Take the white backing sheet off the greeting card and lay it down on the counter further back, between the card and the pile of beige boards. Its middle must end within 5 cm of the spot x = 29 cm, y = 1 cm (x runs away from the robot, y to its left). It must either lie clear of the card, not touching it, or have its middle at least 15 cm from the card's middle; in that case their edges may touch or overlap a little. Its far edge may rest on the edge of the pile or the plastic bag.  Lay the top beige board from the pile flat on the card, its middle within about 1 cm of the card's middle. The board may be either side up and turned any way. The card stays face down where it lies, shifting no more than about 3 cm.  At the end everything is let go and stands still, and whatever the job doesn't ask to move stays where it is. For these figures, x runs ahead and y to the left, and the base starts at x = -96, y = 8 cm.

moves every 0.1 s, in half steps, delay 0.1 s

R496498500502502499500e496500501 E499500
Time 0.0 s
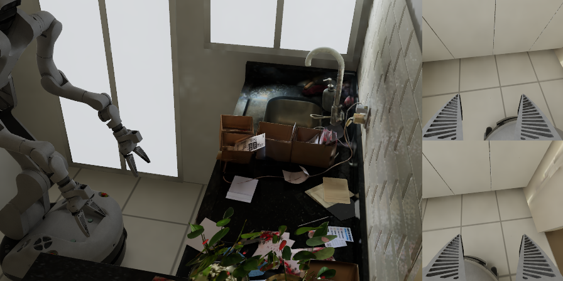C534 R372869621546587483464501407120e266762672 L411870725544587479464496407119e307762777 E500527

R483490494507510495500e485496510
R460482485514522491500e465492522
R435470475518530485500e447486531
R407456452517538483500e432480541
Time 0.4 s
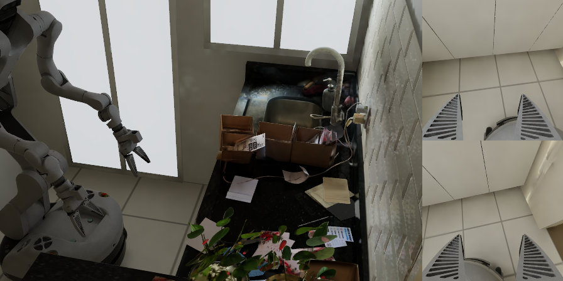C534 R366864616549585484452511413120e260760675 L411870725544587479464496407119e307762777 E500527

R375440430514544482500e420472548
R345418407508546482500e408460552
R315396390498546484500e402448556
R295370383491544486500e400436557
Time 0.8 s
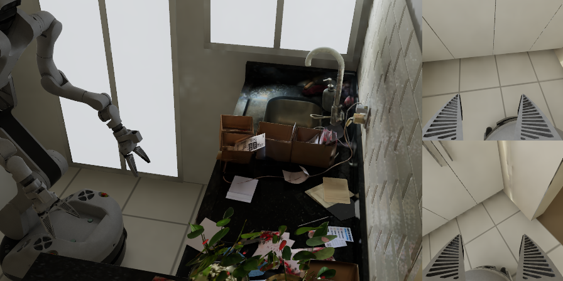C534 R337847595554579471429524434120e244753683 L411870725544587479464496407119e307762777 E500527

R286344386484538491500e402426556
R296322402477528496500e405416555
R320308427473518502500e413406552
R353308451473510508500e423402546
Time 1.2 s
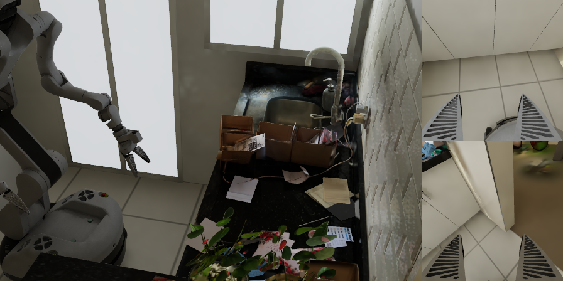C534 R301815575550571450418520447120e228741692 L411870725544587479464496407119e307762777 E500527

R393322476476504511500e436404541
R430348496479498512500e450410536
R456380508484494515500e462420529
R477416513490492512500e473440519
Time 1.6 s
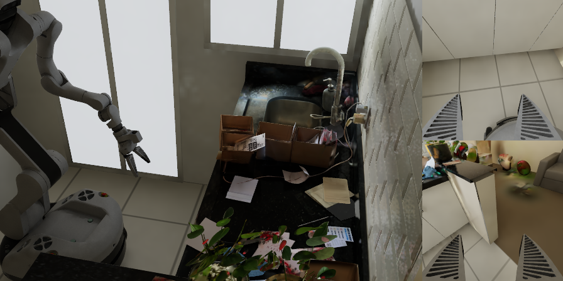C534 R281777569545564437416504445120e216723700 L411870725544587479464496407119e307762777 E500527

R490456512495494508500e486462514
R495484508e495482508
R499494503
hold
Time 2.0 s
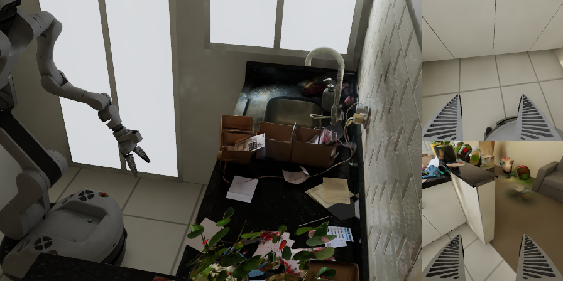C534 R280772571544564437418500443120e213717701 L411870725544587479464496407119e307762777 E500527

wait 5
B505500504
B510501508
B515501511
B519501512
B521501513
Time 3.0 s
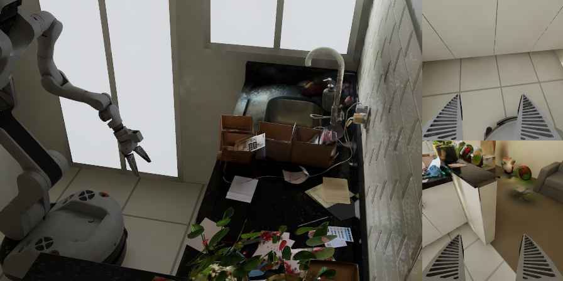C534 R284772570545564437419500442120e215717699 L413870726544587480465496406119e308762777 E500527

B521502513
B521502513
B521503513
B521503513
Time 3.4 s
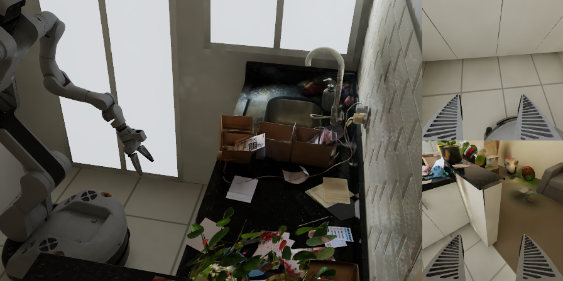C534 R292772569546564439420500440120e220717696 L417870728545587481468496405119e311762776 E500527

B522503514
B522502513
B522502514
B522502513
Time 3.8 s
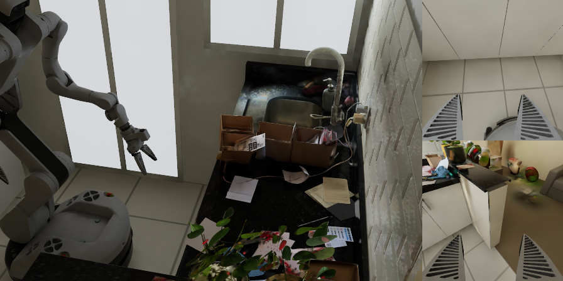C534 R300772567548564440422500438120e225717693 L421870730545587482470496405119e314762775 E500527

B521503513
B521503514
B521503514
B521503513
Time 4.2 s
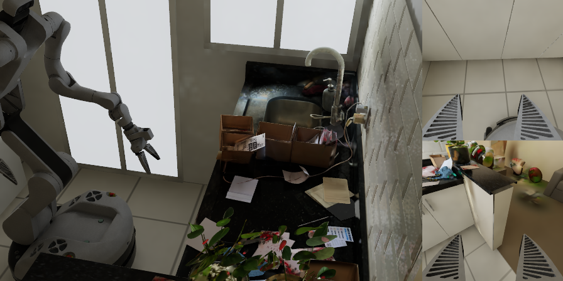C534 R309772566550564441423500436120e230717690 L425870732546587484473496404119e317762774 E500527

B522502513
B522502513
B522502513
B522502513
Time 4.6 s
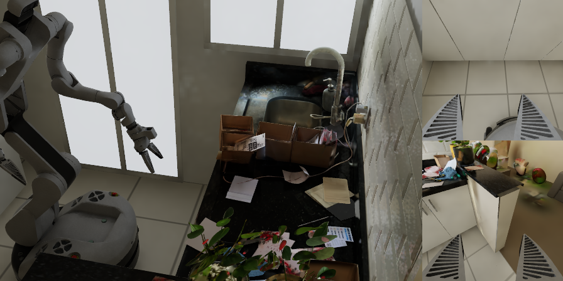C534 R317772566551564442425500434120e235717687 L429870734546587485475496403119e320762774 E500527

B521503513
B521503513
B521503514
B521503514
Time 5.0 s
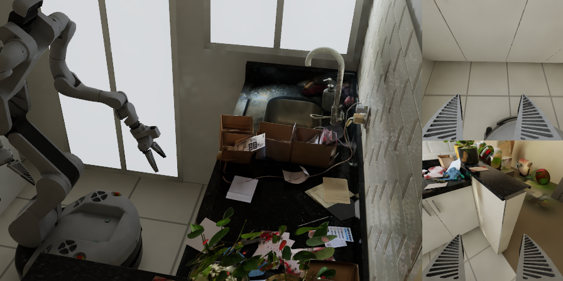C534 R326772565553564444427500432120e241717684 L433870736547587486478496403119e323762773 E500527

B522502513
B522502513
B522502513
B522502513
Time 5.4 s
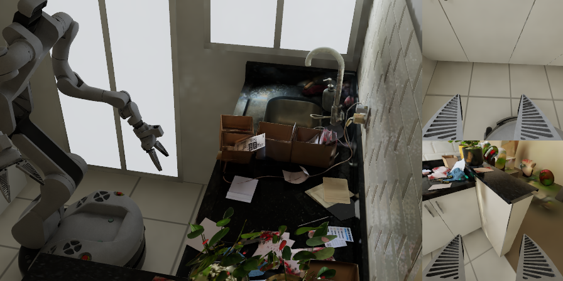C534 R335772565554564445429500430120e246717681 L437870739547587487480496402119e326762772 E500527

B521503513
B521503513
B521503513
B521502514
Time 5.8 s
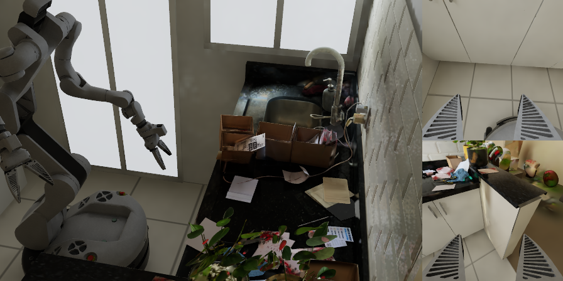C534 R343772565556564447431500428120e252717679 L441870742547587489483496402119e329762772 E500527

B522502514
B522502513
B522502513
B522502513
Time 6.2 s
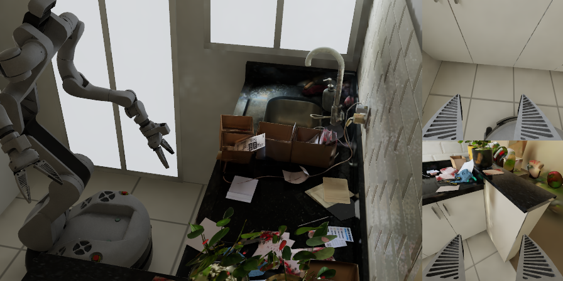C534 R353772565557564448433500426120e258717676 L446870745548587490486496401119e333762772 E500527

B522502513
B521503513
B521503513
B521503513
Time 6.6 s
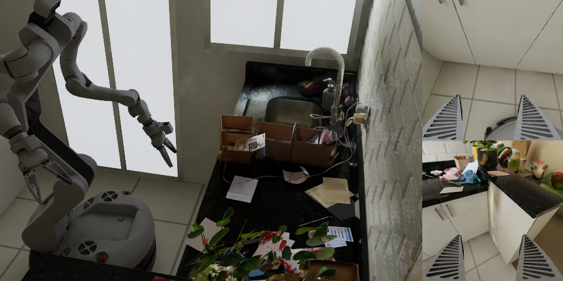C534 R362772565559564450435500424120e264717674 L449870747548587491489496401119e336762771 E500527

B522502514
B522502514
B522502513
B522502513
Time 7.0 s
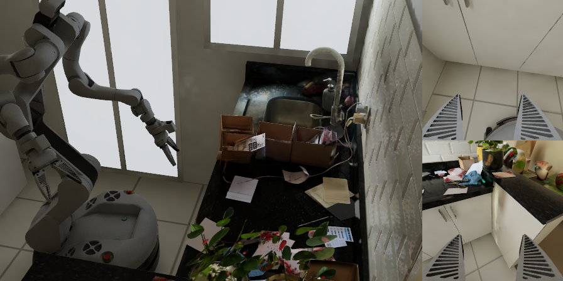C534 R371772566560564452437500422120e270717672 L453870750548587493491496400119e339762771 E500527

B522502513
B522502513
B522502514
B521502513
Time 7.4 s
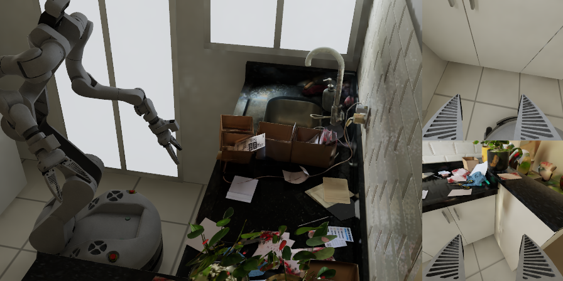C534 R379772566561564453439500421120e276717670 L457870753548587494494496400119e342762771 E500527

B521503513
B521503513
B521503513
B522502514
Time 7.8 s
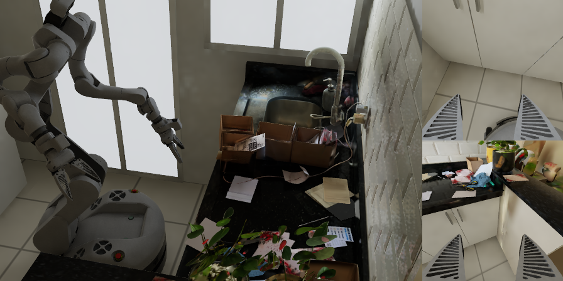C534 R387772567562564455441500419120e281717668 L460870756548587495496496400119e345762771 E500527

B522502514
B522502514
B522502513
B522502513
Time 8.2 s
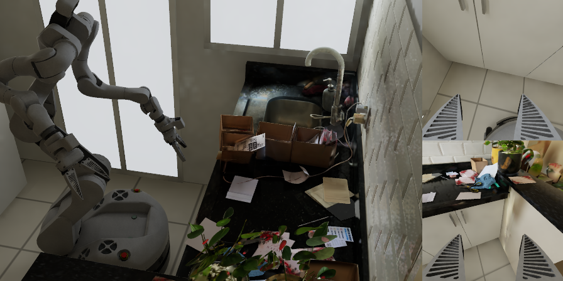C534 R397772569564564457444500417120e287717667 L464870760548587497500496400119e348762771 E500527

B522502513
B522502513
B522502513
B522502513
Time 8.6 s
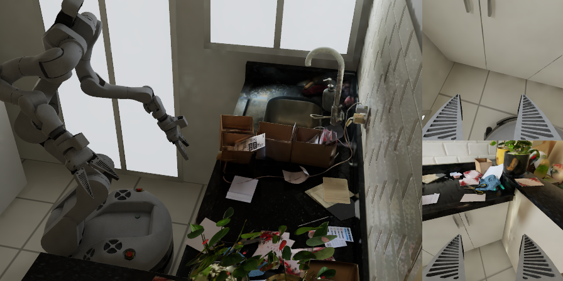C534 R404772570565564458446500416120e293717665 L467870763549587498502496400119e351762771 E500527

B522502513
B521502513
B521502513
B521502513
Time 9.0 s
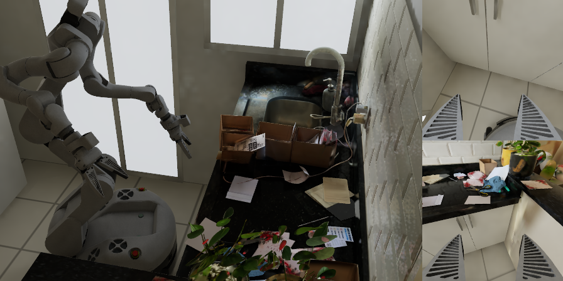C534 R413772572566564460448500415120e299717664 L470870766549587499505496400119e354762772 E500527

B522502514
B522502514
B522502513
B522502513
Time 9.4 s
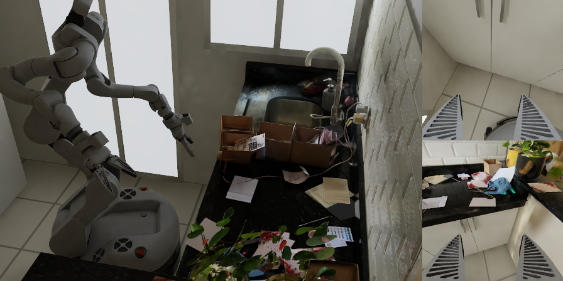C534 R422772574567564462451500413120e305717663 L474870770549587501508496400119e358762772 E500527

B522502513
B522502513
B522502513
B522502513
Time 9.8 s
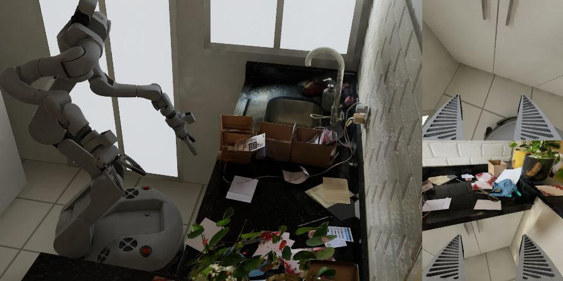C534 R431772577568564464453500412120e312717662 L477870773549587502510496401119e361762773 E500527

B522502513
B522502514
B522502514
B521502513
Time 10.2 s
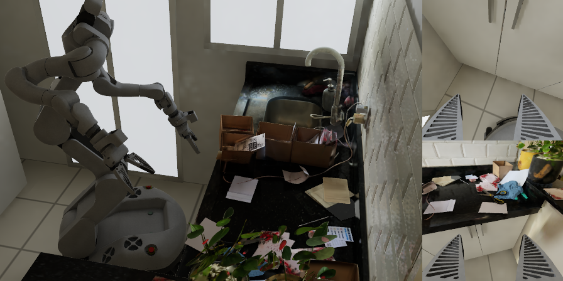C534 R438772579569564465455500411120e317717661 L480870777548587503513496401119e364762773 E500527

B521502513
B521502513
B522502513
B522502513
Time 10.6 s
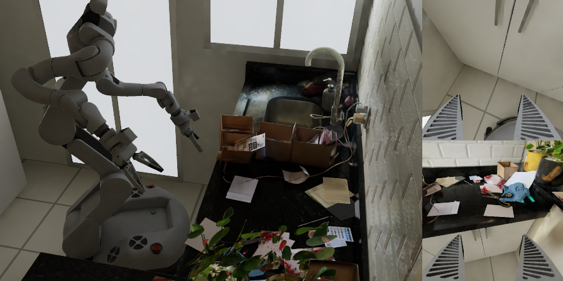C534 R447772582570564467458500409120e324717661 L483870781548587505516496401119e367762774 E500527

B522502513
B522502514
B522502514
B522502514
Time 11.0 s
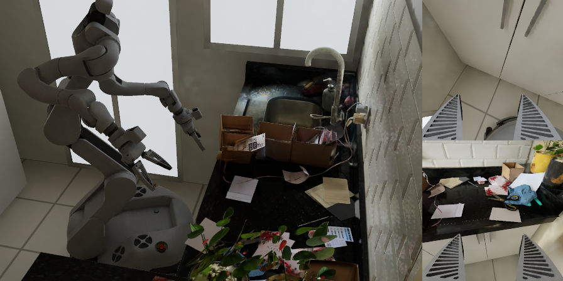C534 R454772584571564469460500408120e329717660 L485870784548587506518496402119e370762774 E500527

B522502513
B522502513
B522502513
B522502513
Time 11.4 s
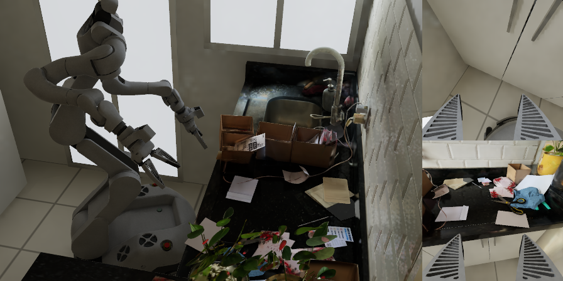C534 R464772588571564471463500407120e336717660 L488870789548587507521496402119e373762775 E500527

B522502513
B522502513
B522502513
B522501513
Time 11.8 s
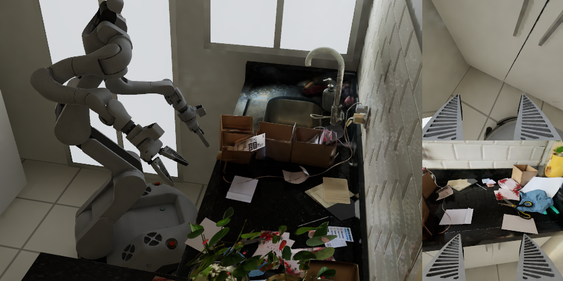C534 R471772591572564473465500406120e341717660 L491870792548587508523496403119e376762776 E500527

B521501513
B521501513
B521502513
B522502513
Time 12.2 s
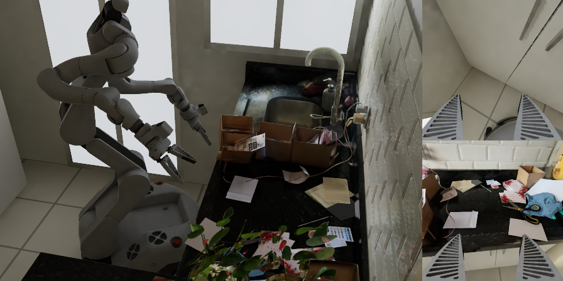C534 R479772595573564475468500405120e348717660 L493870797548587510526496404119e379762777 E500527

B522502513
B522502513
B522502513
B522502513
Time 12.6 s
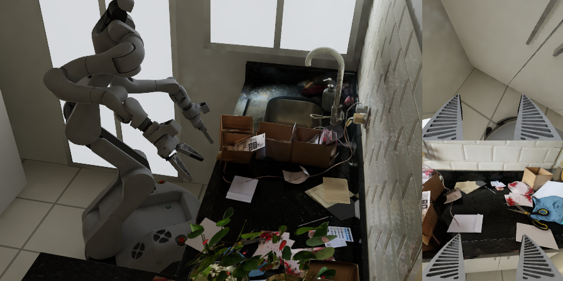C534 R486772598573564477470500405120e354717660 L495870800547587511528496404119e381762778 E500527

B522501514
B522501514
B522501513
B522502513
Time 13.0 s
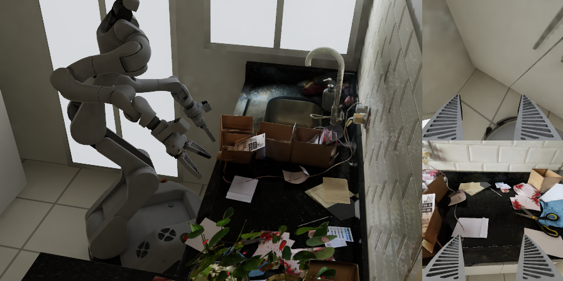C534 R494772602574564479473500404120e360717661 L498870804547587512531496405119e384762779 E500527

B522502513
B522502513
B522502514
B522501513
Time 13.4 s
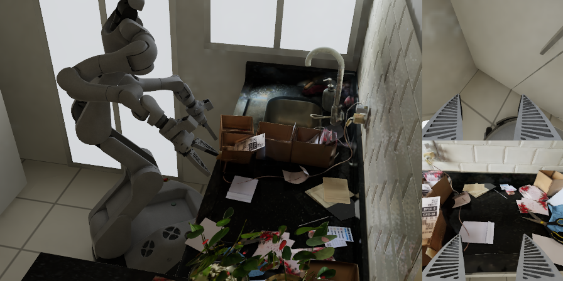C534 R502772606575564481475500403120e366717661 L500870809547587513534496406119e387762780 E500527

B522501514
B522501513
B522502513
B517501510
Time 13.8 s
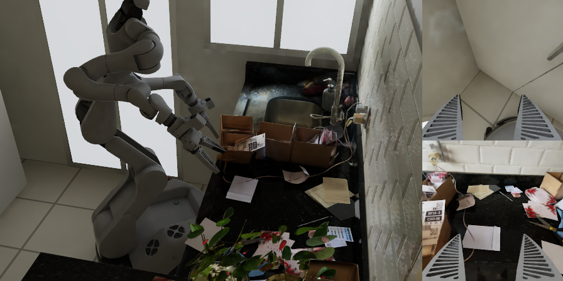C534 R510772611575564483478500402120e372717662 L502870813546587515536496407119e390762782 E500527

B512501506
B507501503
hold
hold
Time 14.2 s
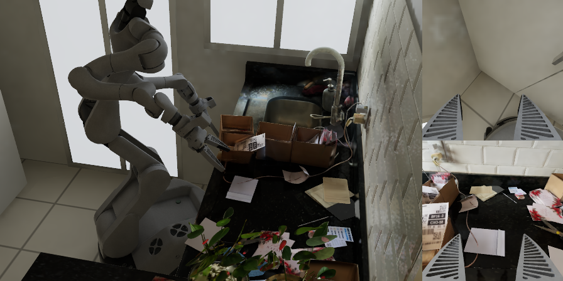C534 R513772613575564484479500402120e375717662 L503870815546587515537496407119e392762782 E500527

hold
hold
R509520489500504500480
R516540476501506498480
R521552474503506499471e511514468
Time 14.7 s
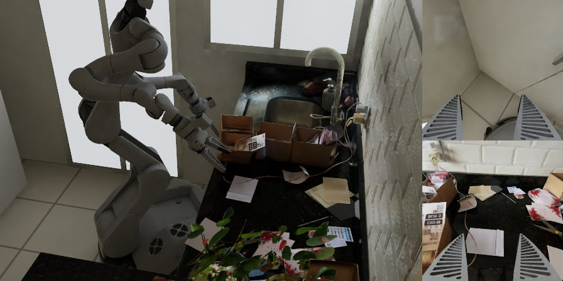C534 R514774612575564482477500403102e376718662 L504870816546587515537496407119e392762783 E500527

R527552472501506498480e510508454
R525554471500506500469
R522554468500506500480
R529554473501506498470e522524468
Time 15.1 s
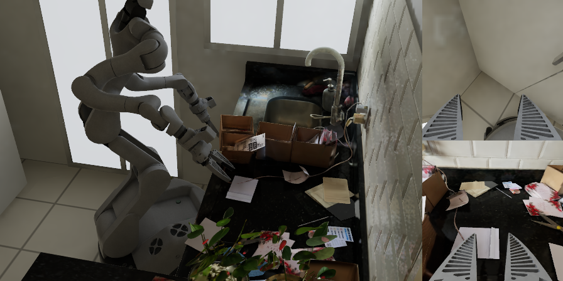C534 R518785605574564479473500404057e379722656 L504870816546587515537496407119e392762783 E500527

R529554473501508498480e521520465
R524550480500504500485
R524550488501502498495
R522548494
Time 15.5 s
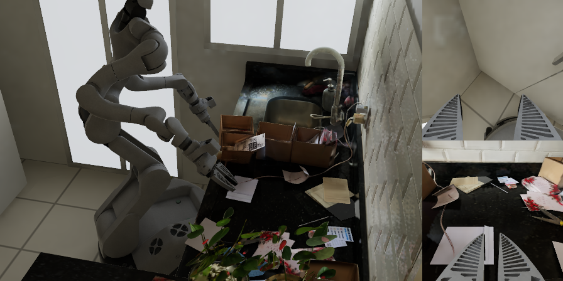C534 R522797600573564476469500405024e383726651 L504870816546587515537496407119e392762783 E500527

R520544500e515514485
R514524504e509504484
R506508500
R501504503
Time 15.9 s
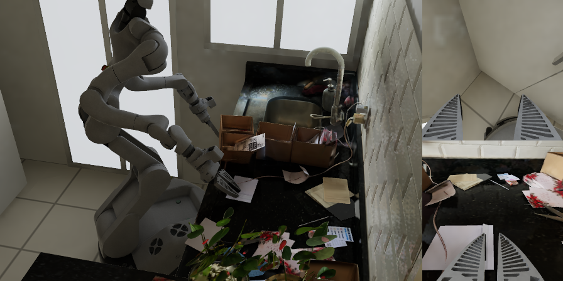C534 R525802599574563476469501405024e385729650 L504870816546587515537496407119e392762783 E500527

R499504502
R499504502
R501504503
R501502503
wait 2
R499504502
R499506502
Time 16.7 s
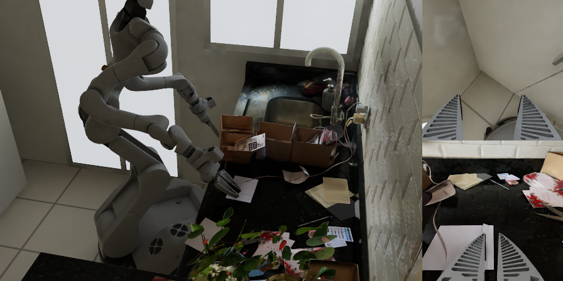C534 R525803600574563476469501405024e385729649 L504870816546587515537496407119e392762783 E500527

R500504500
R503504499499500502500e502494486
R503504499e501494481
R501502498
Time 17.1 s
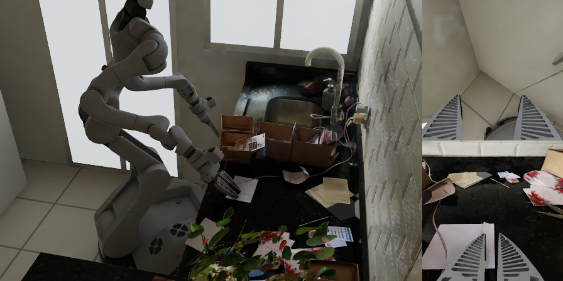C534 R525804600573564476468501405024e385729648 L504870816546587515537496407119e392762783 E500527

R501504498
R500504500
R502504501
R503504499
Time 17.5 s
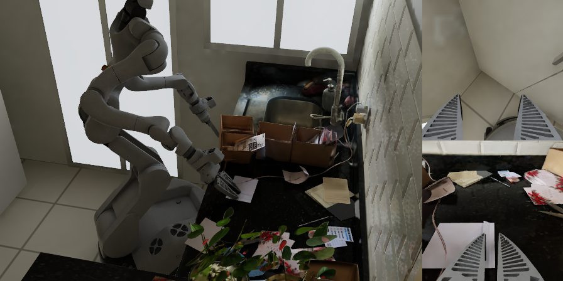C534 R524805600573564476468501405024e385728647 L504870816546587515537496407119e392762783 E500527

R503502497
R505500498e500496489
R504500500e500496489
R501502498
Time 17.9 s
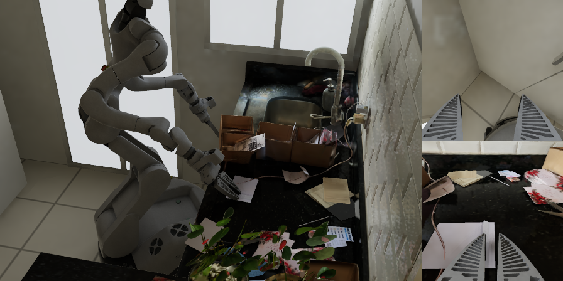C534 R525806600573564476469501405024e386728647 L504870816546587515537496407119e392762783 E500527

R499504497
R500504500
hold
R501502498
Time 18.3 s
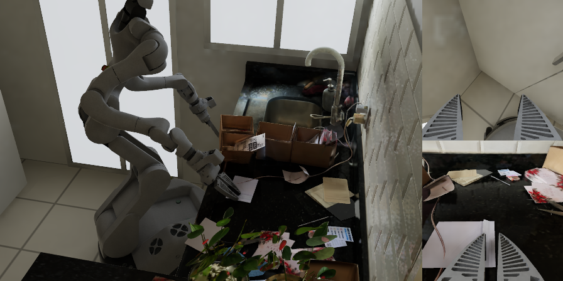C534 R525807600573564476468501405024e386728646 L504870816546587515537496407119e392762783 E500527

R502502496
R503502499
R504502500
R504502500
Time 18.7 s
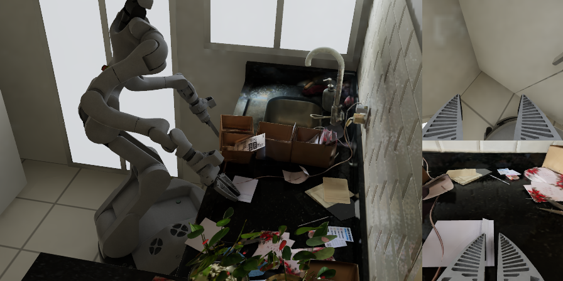C534 R524807600573564476468501405024e386728646 L504870816546587515537496407119e392762783 E500527

R504502502
R504502502
R504504502
R500500500
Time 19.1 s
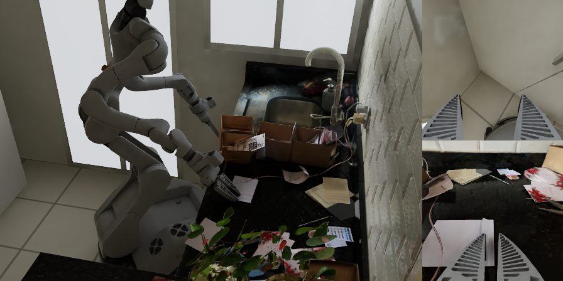C534 R524808599573564476468501405024e386728646 L504870816546587515537496407119e392762783 E500527

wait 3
R500498500
R500494500
R500496500500500500477
R499496497500500500477
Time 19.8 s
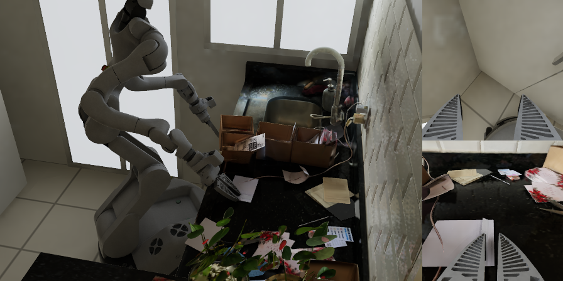C534 R525808600573564476469501405016e386728647 L504870816546587515537496407119e392762783 E500527

R500496496500500500494
R500496496500500500493
R500498496500500500493
R499486497
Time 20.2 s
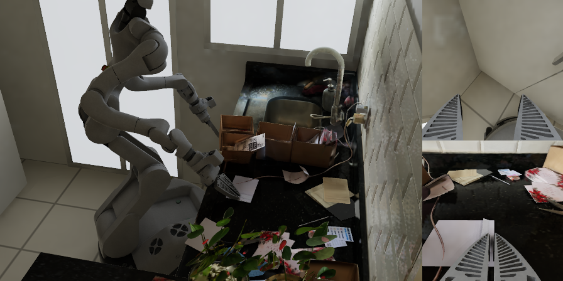C534 R525807600573564477469501405008e385727646 L504870816546587515537496407119e392762783 E500527

R500474500
R501456503
R501444503
R499464502
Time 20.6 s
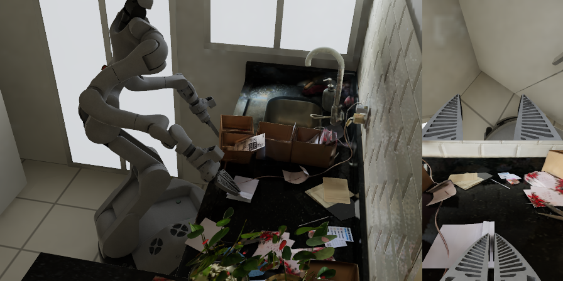C534 R525799600573564477469502405008e385726646 L504870816546587515537496407119e392762783 E500527

R499490502
hold
hold
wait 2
R510472506
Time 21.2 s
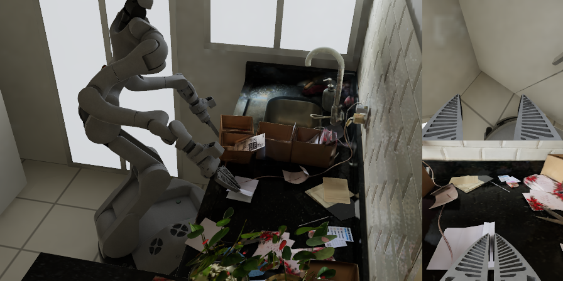C534 R525798601573564477469501405008e384725644 L504870816546587515537496407119e392762783 E500527

R522444514
R536416523
R545400532
R566404529
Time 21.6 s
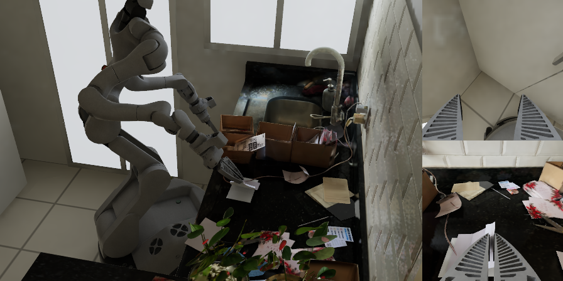C534 R530783604572565476467501405008e390727638 L504870816546587515537496407119e392762783 E500527

R583414524
R608436510
R622458494
R629470486
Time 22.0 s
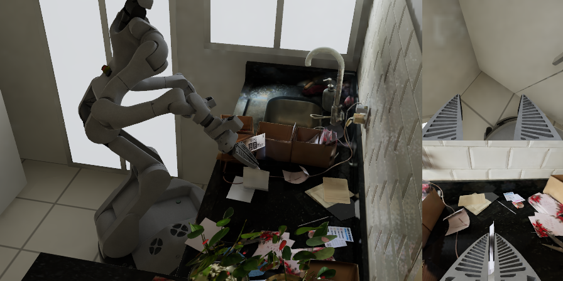C534 R544772606572565476468501405008e405732625 L504870816546587515537496407119e392762783 E500527

R631474483497498497493
R629482486
R626484483
R590512461
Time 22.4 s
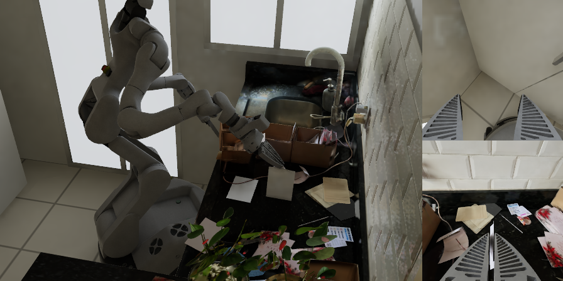C534 R568769601572565476468500405008e429735615 L504870816546587515537496407119e392762783 E500527

R553538440
R511562431
R490570431
R477582432
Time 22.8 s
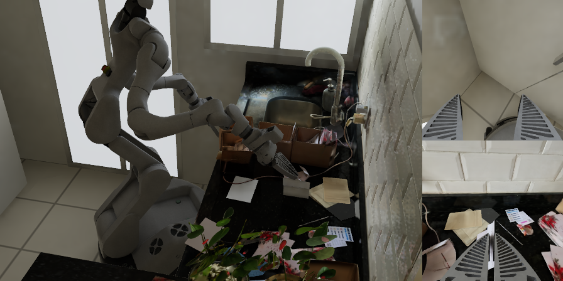C534 R577779589574563477470500405008e435735613 L503870816546587515538496407119e392762782 E500527

R477584436
R480584444
R484582450
R487570460
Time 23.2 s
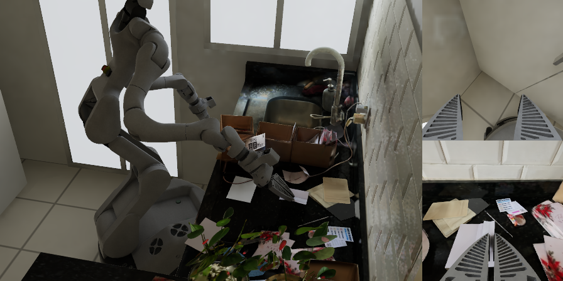C534 R574794579573564477469501405008e431735615 L503870816546587515538496407119e392762782 E500527

R489558469
R495544481
R502532490
R506516496498500499514
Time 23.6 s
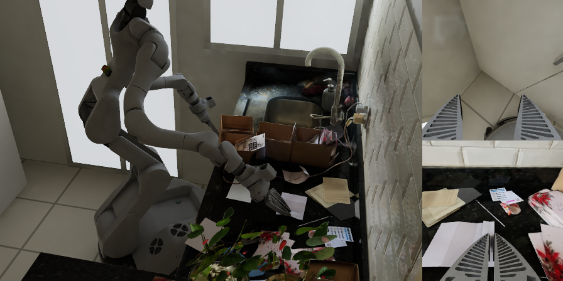C534 R571805573573564476469500405008e430736616 L503870816546587515538496407119e392762782 E500527

R504504500498500499513
R506498500499500497511
R506498500
R506500502
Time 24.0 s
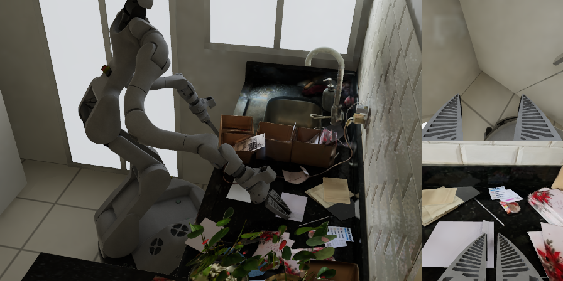C534 R571806573573564476469500405019e430737616 L503870816546587515538496407119e392762782 E500527

R506500502
hold
hold
hold
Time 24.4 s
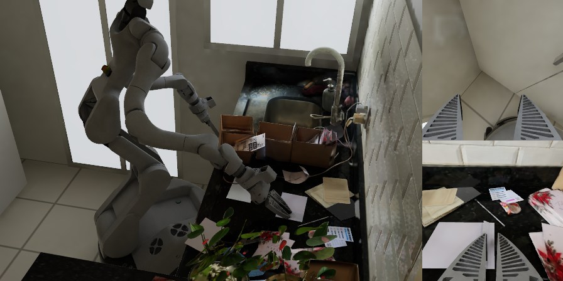C534 R572806573573563476469500405019e431737616 L503870816546587515538496407119e392762782 E500527

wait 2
R515476506
R531452513
R557438524500498500505
R573442533500496500505
R596460540501492498500
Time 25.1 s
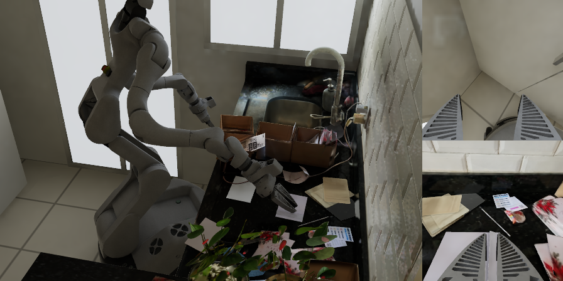C534 R579799576573564476469500405022e437737615 L503870816546587515538496407119e392762782 E500527

R610480542501490498500
R616492549500488500500
R620484546501488498500
R619480543499490497500
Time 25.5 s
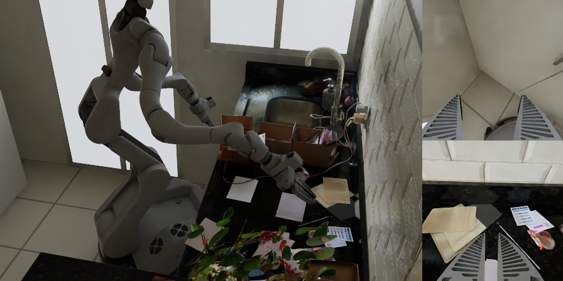C534 R599798586574565482476500403023e455736615 L503870816546587515538496407119e392762782 E500527

R618478539499490497500
R597484528500492496500
R577492513500496494500
R548516505
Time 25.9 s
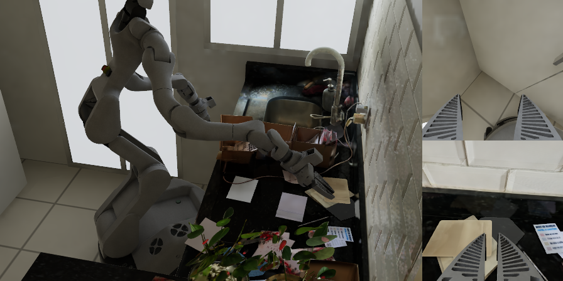C534 R618800593575565487483500401023e472735619 L503870816546587515538496407119e392762782 E500527

R531524498
R514514497
R506502500
hold
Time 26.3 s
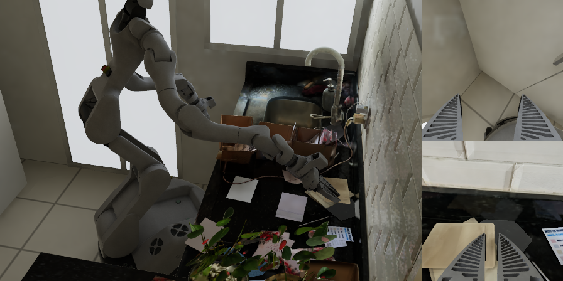C534 R623804594576564488484500401023e477736622 L503870816546587515538496407119e392762782 E500527

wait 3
R500502500
R498504499
R498506499
R498506499
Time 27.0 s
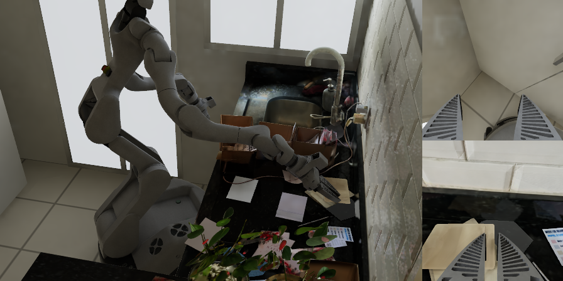C534 R623804594576564488484501401023e478736623 L503870816546587515538496407119e392762782 E500527

R498506499
R498504499
R498506499
R498506499
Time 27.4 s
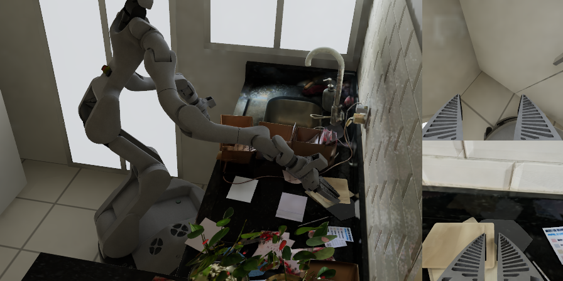C534 R623805594576564488484501401023e477736623 L503870816546587515538496407119e392762782 E500527

R498506499
R500506500
R500504500
R500504500
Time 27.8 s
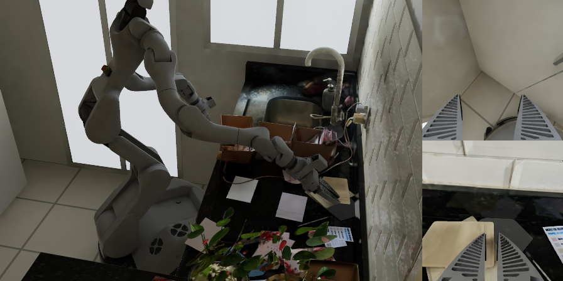C534 R622806593576564488484500401023e477737623 L503870816546587515538496407119e392762782 E500527

R499506502
R499506502
R499506502
R499508502
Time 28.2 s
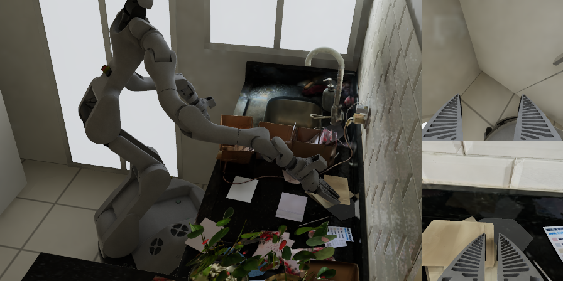C534 R623806593576563487483500401023e477737623 L503870816546587515538496407119e392762782 E500527

R497508501
R500500500
hold
hold
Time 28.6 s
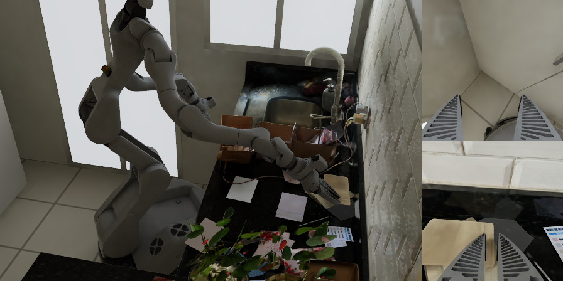C534 R623806593577563487483501401023e478737624 L503870816546587515538496407119e392762782 E500527

hold
R497500501
R498498499
R500498500500500500477
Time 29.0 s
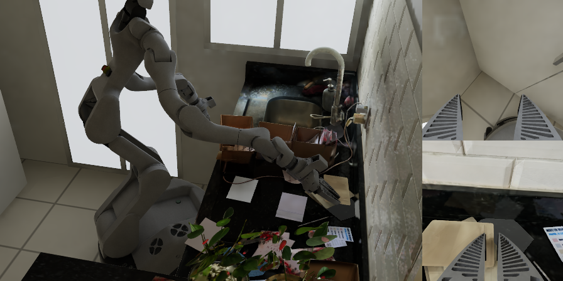C534 R623806593576564487484500401024e478737623 L503870816546587515538496407119e392762782 E500527

R500498500501500498477
R500496500501500498493
R500496500500500500493
R500498500500500500493
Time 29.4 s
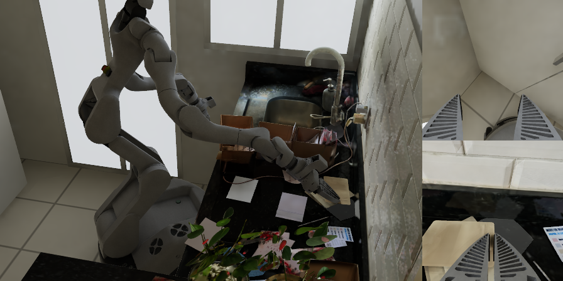C534 R623806593576563488484500401008e478737623 L503870816546587515538496407119e392762782 E500527

R500484500
R501472503
R498458504
R498448506
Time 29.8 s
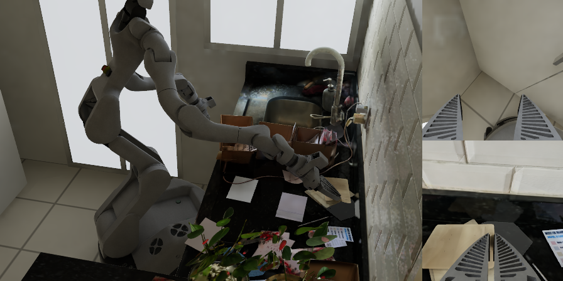C534 R623800594577563488484501401008e477736622 L503870816546587515538496407119e392762782 E500527

R498470504
R497496501
R496502498
R496502498
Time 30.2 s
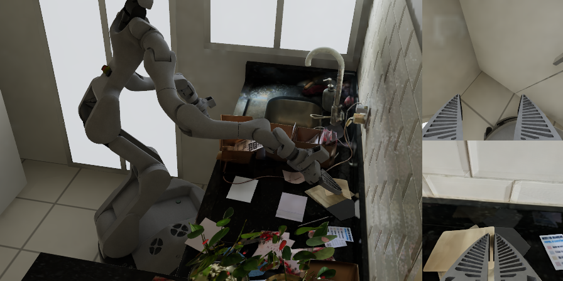C534 R623796595577563488484501401008e477734621 L503870816546587515538496407119e392762782 E500527

hold
hold
hold
hold
R504474512
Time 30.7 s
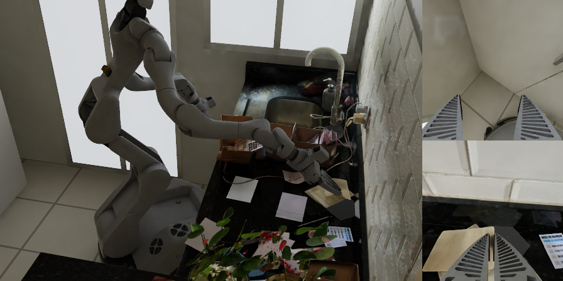C534 R623796594576563488484500401008e477734621 L503870816546587515538496407119e392762782 E500527

R504448526
R507430544
R505424554
R512424566
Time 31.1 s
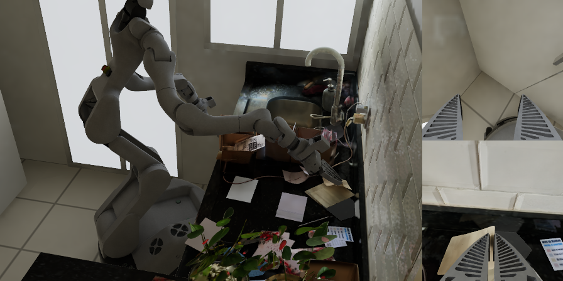C534 R623786600576564487483500401008e478733620 L503870816546587515538496407119e392762782 E500527

R517424574
R519434579
R519448584
R516464580
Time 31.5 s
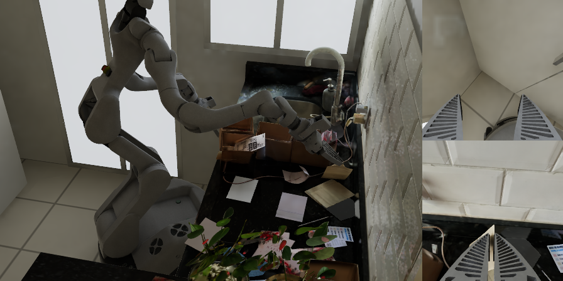C534 R625772616576564487483500401008e483732623 L503870816546587515538496407119e392762782 E500527

R517470574
R514482564
R514486560
R507480531
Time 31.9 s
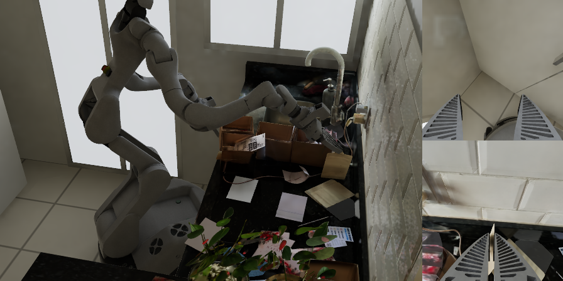C534 R627769628576564487483500401008e487734627 L503870816546587515538496407119e392762782 E500527

R502472505
R490472472
R483472454
R467482434
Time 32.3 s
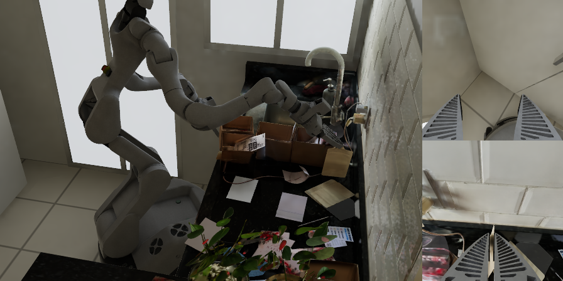C534 R627763625577563487483501401008e487733627 L503870816546587515538496407119e392762782 E500527

R458484419
R441498404
R428512392497498503493e424480444
R414524401498496506493e409484447
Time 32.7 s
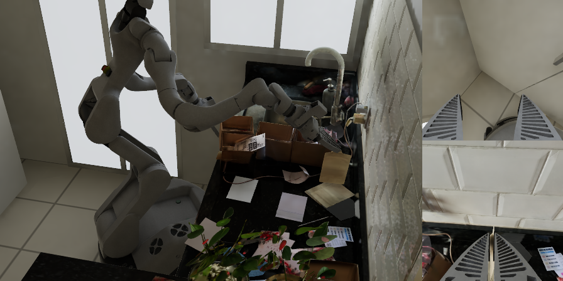C534 R618757608578562488484502401008e479730619 L503870816546587515538496407119e392762782 E500527

R404526408498498506493
R389532423
R378534434
R368532447e371498476
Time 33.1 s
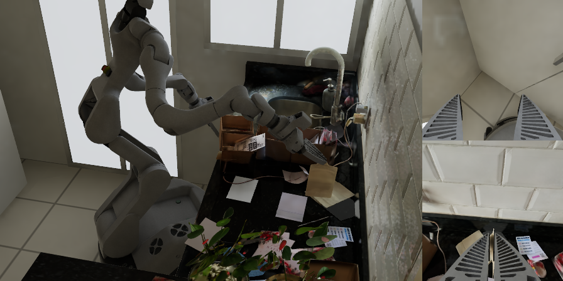C534 R600757590578562489485501401008e461728611 L503870816546587515538496407119e392762782 E500527

R363530455e361490481
R360530461
R361528464498498504493
R362522462
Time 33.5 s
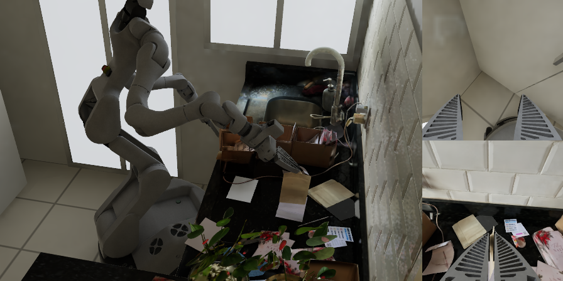C534 R574760582577563490486501401008e436728609 L503870816546587515538496407119e392762782 E500527

R360520461
R361518464
R363516464
R384516482
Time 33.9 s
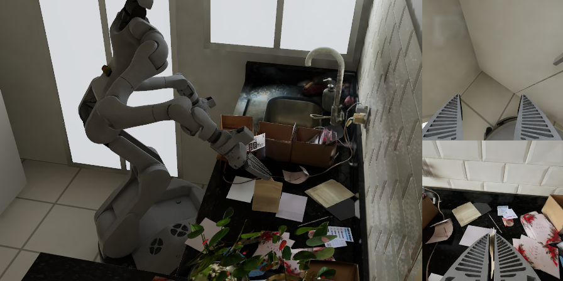C534 R547763576577563490487501401008e410724614 L503870816546587515538496407119e392762782 E500527

R401516498
R427514519
R445516533
R472518558
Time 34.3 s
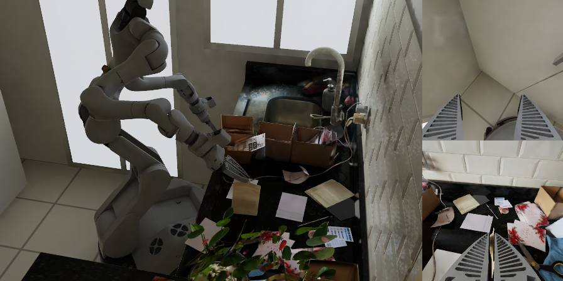C534 R528766578576564489486500401008e394721626 L503870816546587515538496407119e392762783 E500527

R491518572
R503516577
R510514580
R511512567
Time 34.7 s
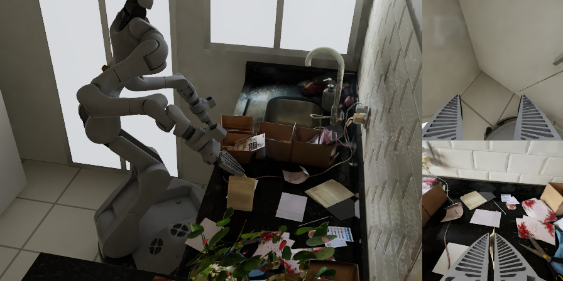C534 R527768590576564488486499401008e389723632 L503870816546587515538496407119e392762783 E500527

R509510556
R506508542
R507508535
R504506521
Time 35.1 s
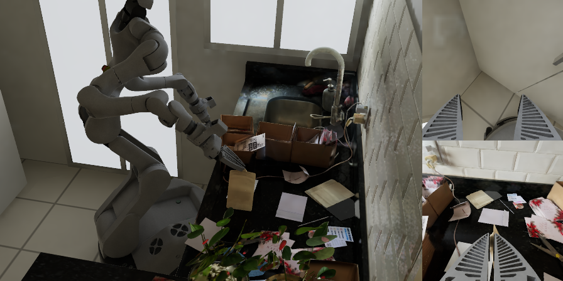C534 R528770600576564488486499401008e389725636 L503870816546587515538496407119e392762783 E500527

R504502510e497498503
R502502505
R502502505
R501502503
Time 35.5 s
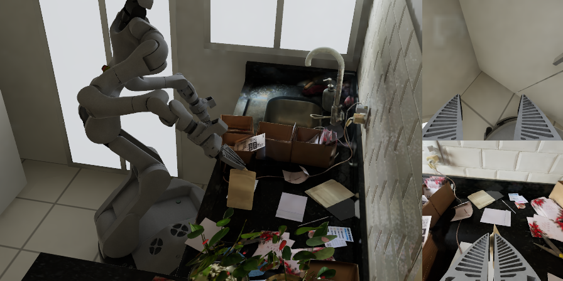C534 R529770601576564489486500401008e389726637 L503870816546587515538496407119e392762783 E500527

hold
hold
hold
hold
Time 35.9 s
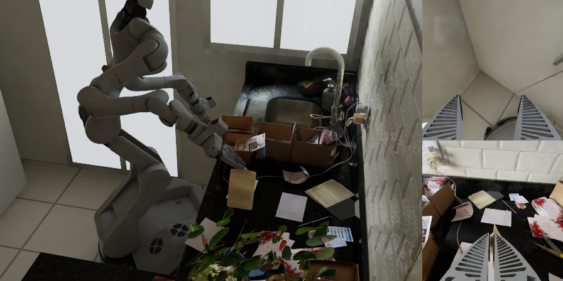C534 R529770602576564489486500401008e389726637 L503870816546587515538496407119e392762783 E500527

hold
R504512528510500498493
R507522555520498498493
R512528574528498494493
R514534580533500494493
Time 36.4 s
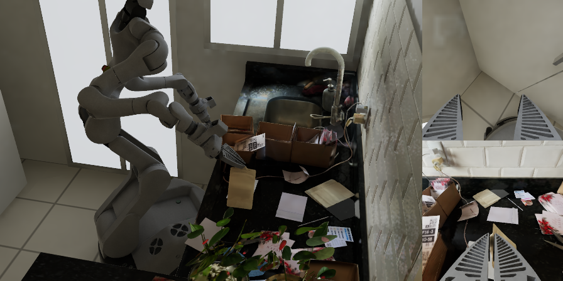C534 R529775611577564498487512402008e389728640 L503870816546587515538496407119e392762783 E500527

R515538573535502495493
R515542569537500494493
R512548555537500494493
R511552541537502494493e509516515
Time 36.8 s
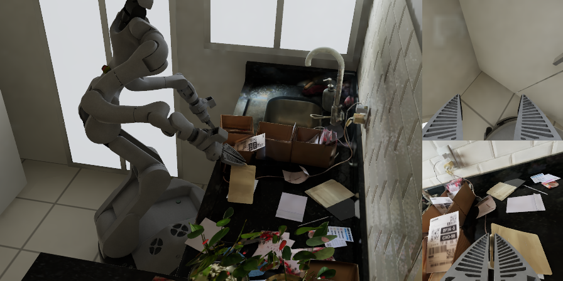C534 R531785625579560514488537408008e390733646 L503870816546587515538496407119e392762783 E500527

R510556528528502494493e507512509
R509558521517500496493
R507554514507500499493
R508548512
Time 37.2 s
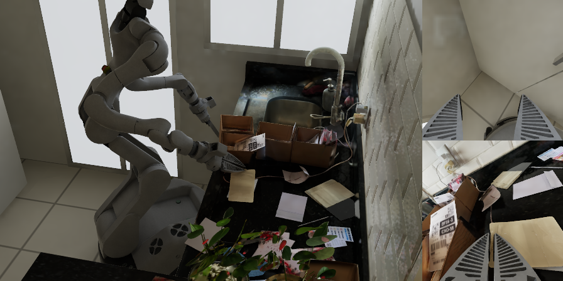C534 R531798630580556522488550414008e392736649 L503870816546587515538496407119e392762783 E500527

R510544508
R508540506
R507520503e503502499
R508502501e498496495
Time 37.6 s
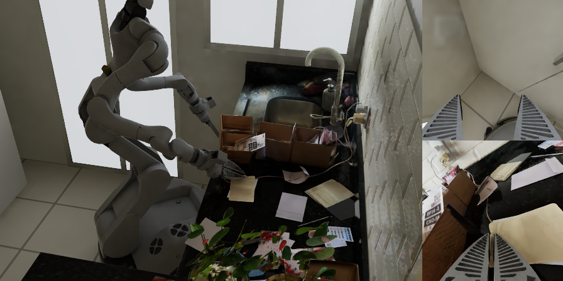C534 R532805632580556522488551415008e393738650 L503870816546587515538496407119e392762783 E500527

hold
hold
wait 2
R500500500500500500514
R500500500500500500513
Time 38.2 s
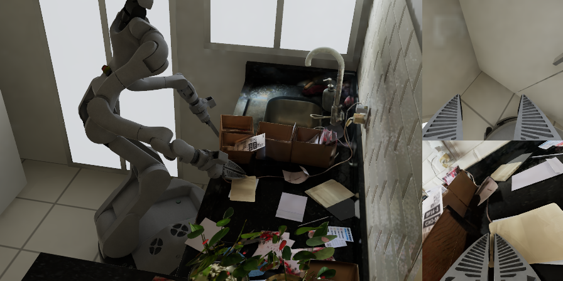C534 R533806632580555522488551415009e393737650 L503870816546587515538496407119e392762783 E500527

R500500500500500500511
hold
hold
hold
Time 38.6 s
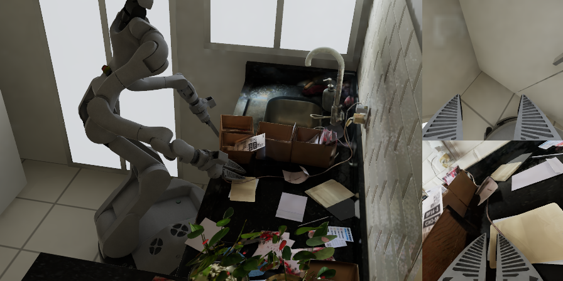C534 R533806632580555522488551415019e393737650 L503870816546587515538496407119e392762783 E500527

hold
R492476494500500500512
R485452489500500500512
R475442481496502500521
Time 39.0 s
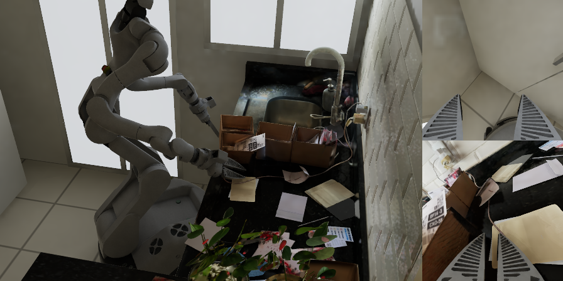C534 R532802631581555522488551415027e391736649 L503870816546587515538496407119e392762783 E500527

R469444481490504502516
R468454478478508506528e458450508
R470464479468510508521e454446516
R473464482466510508530
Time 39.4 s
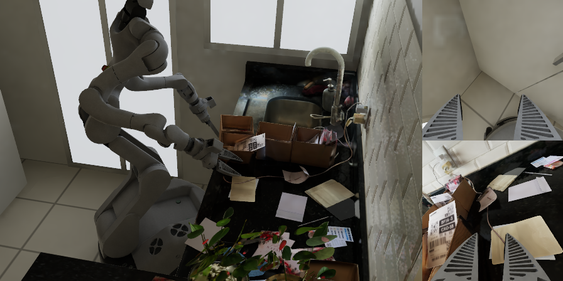C534 R526791627580560510482539410063e384728652 L503870816546587515538496407119e392762783 E500527

R471466481466512508521
R471466481466512508530
R469466481464512509521e465436511
R471468481466512508528e467430497
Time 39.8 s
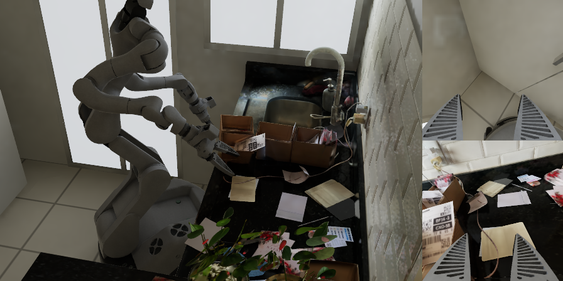C534 R521785623576564488472515405102e378720657 L503870816546587515538496407119e392762783 E500527

R474466478466510508519
R486478488481504505510
R496492500e496486494
R496500498e497490492
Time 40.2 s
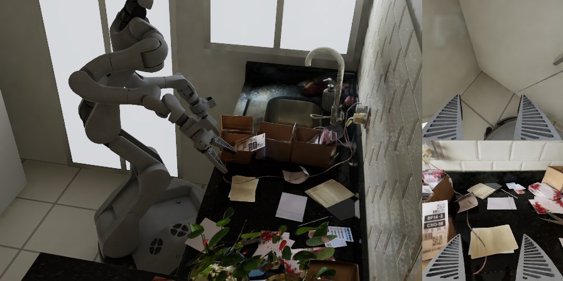C534 R518780620573563476468501405120e374712657 L503870816546587515538496407119e392762783 E500527

hold
hold
hold
hold
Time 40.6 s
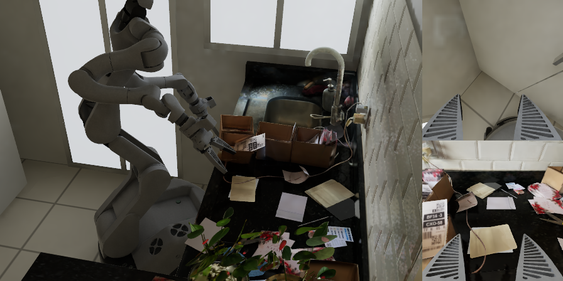C534 R518780620573563475468500405120e374711657 L503870816546587515538496407119e392762783 E500527

hold
hold
hold
hold
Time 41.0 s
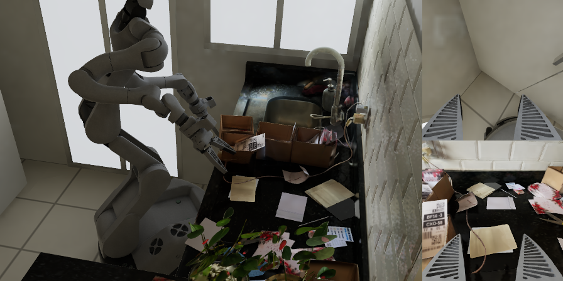C534 R518780620573563475468500405120e374711657 L503870816546587515538496407119e392762783 E500527

hold
hold
hold
hold
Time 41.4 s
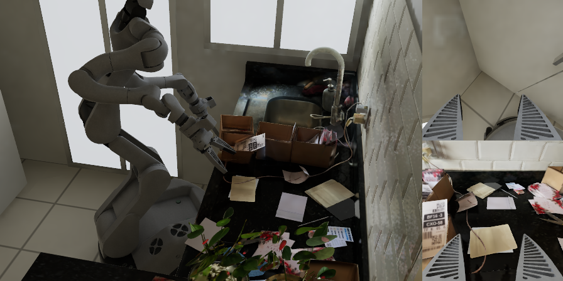C534 R518780620573563475468500405120e374711657 L503870816546587515538496407119e392762783 E500527

hold
hold
hold
hold
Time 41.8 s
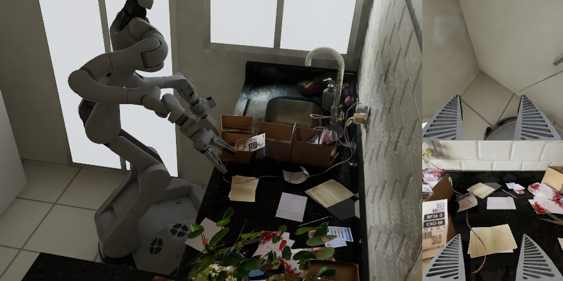C534 R518780620573563475468500405120e374711657 L503870816546587515538496407119e392762783 E500527

done
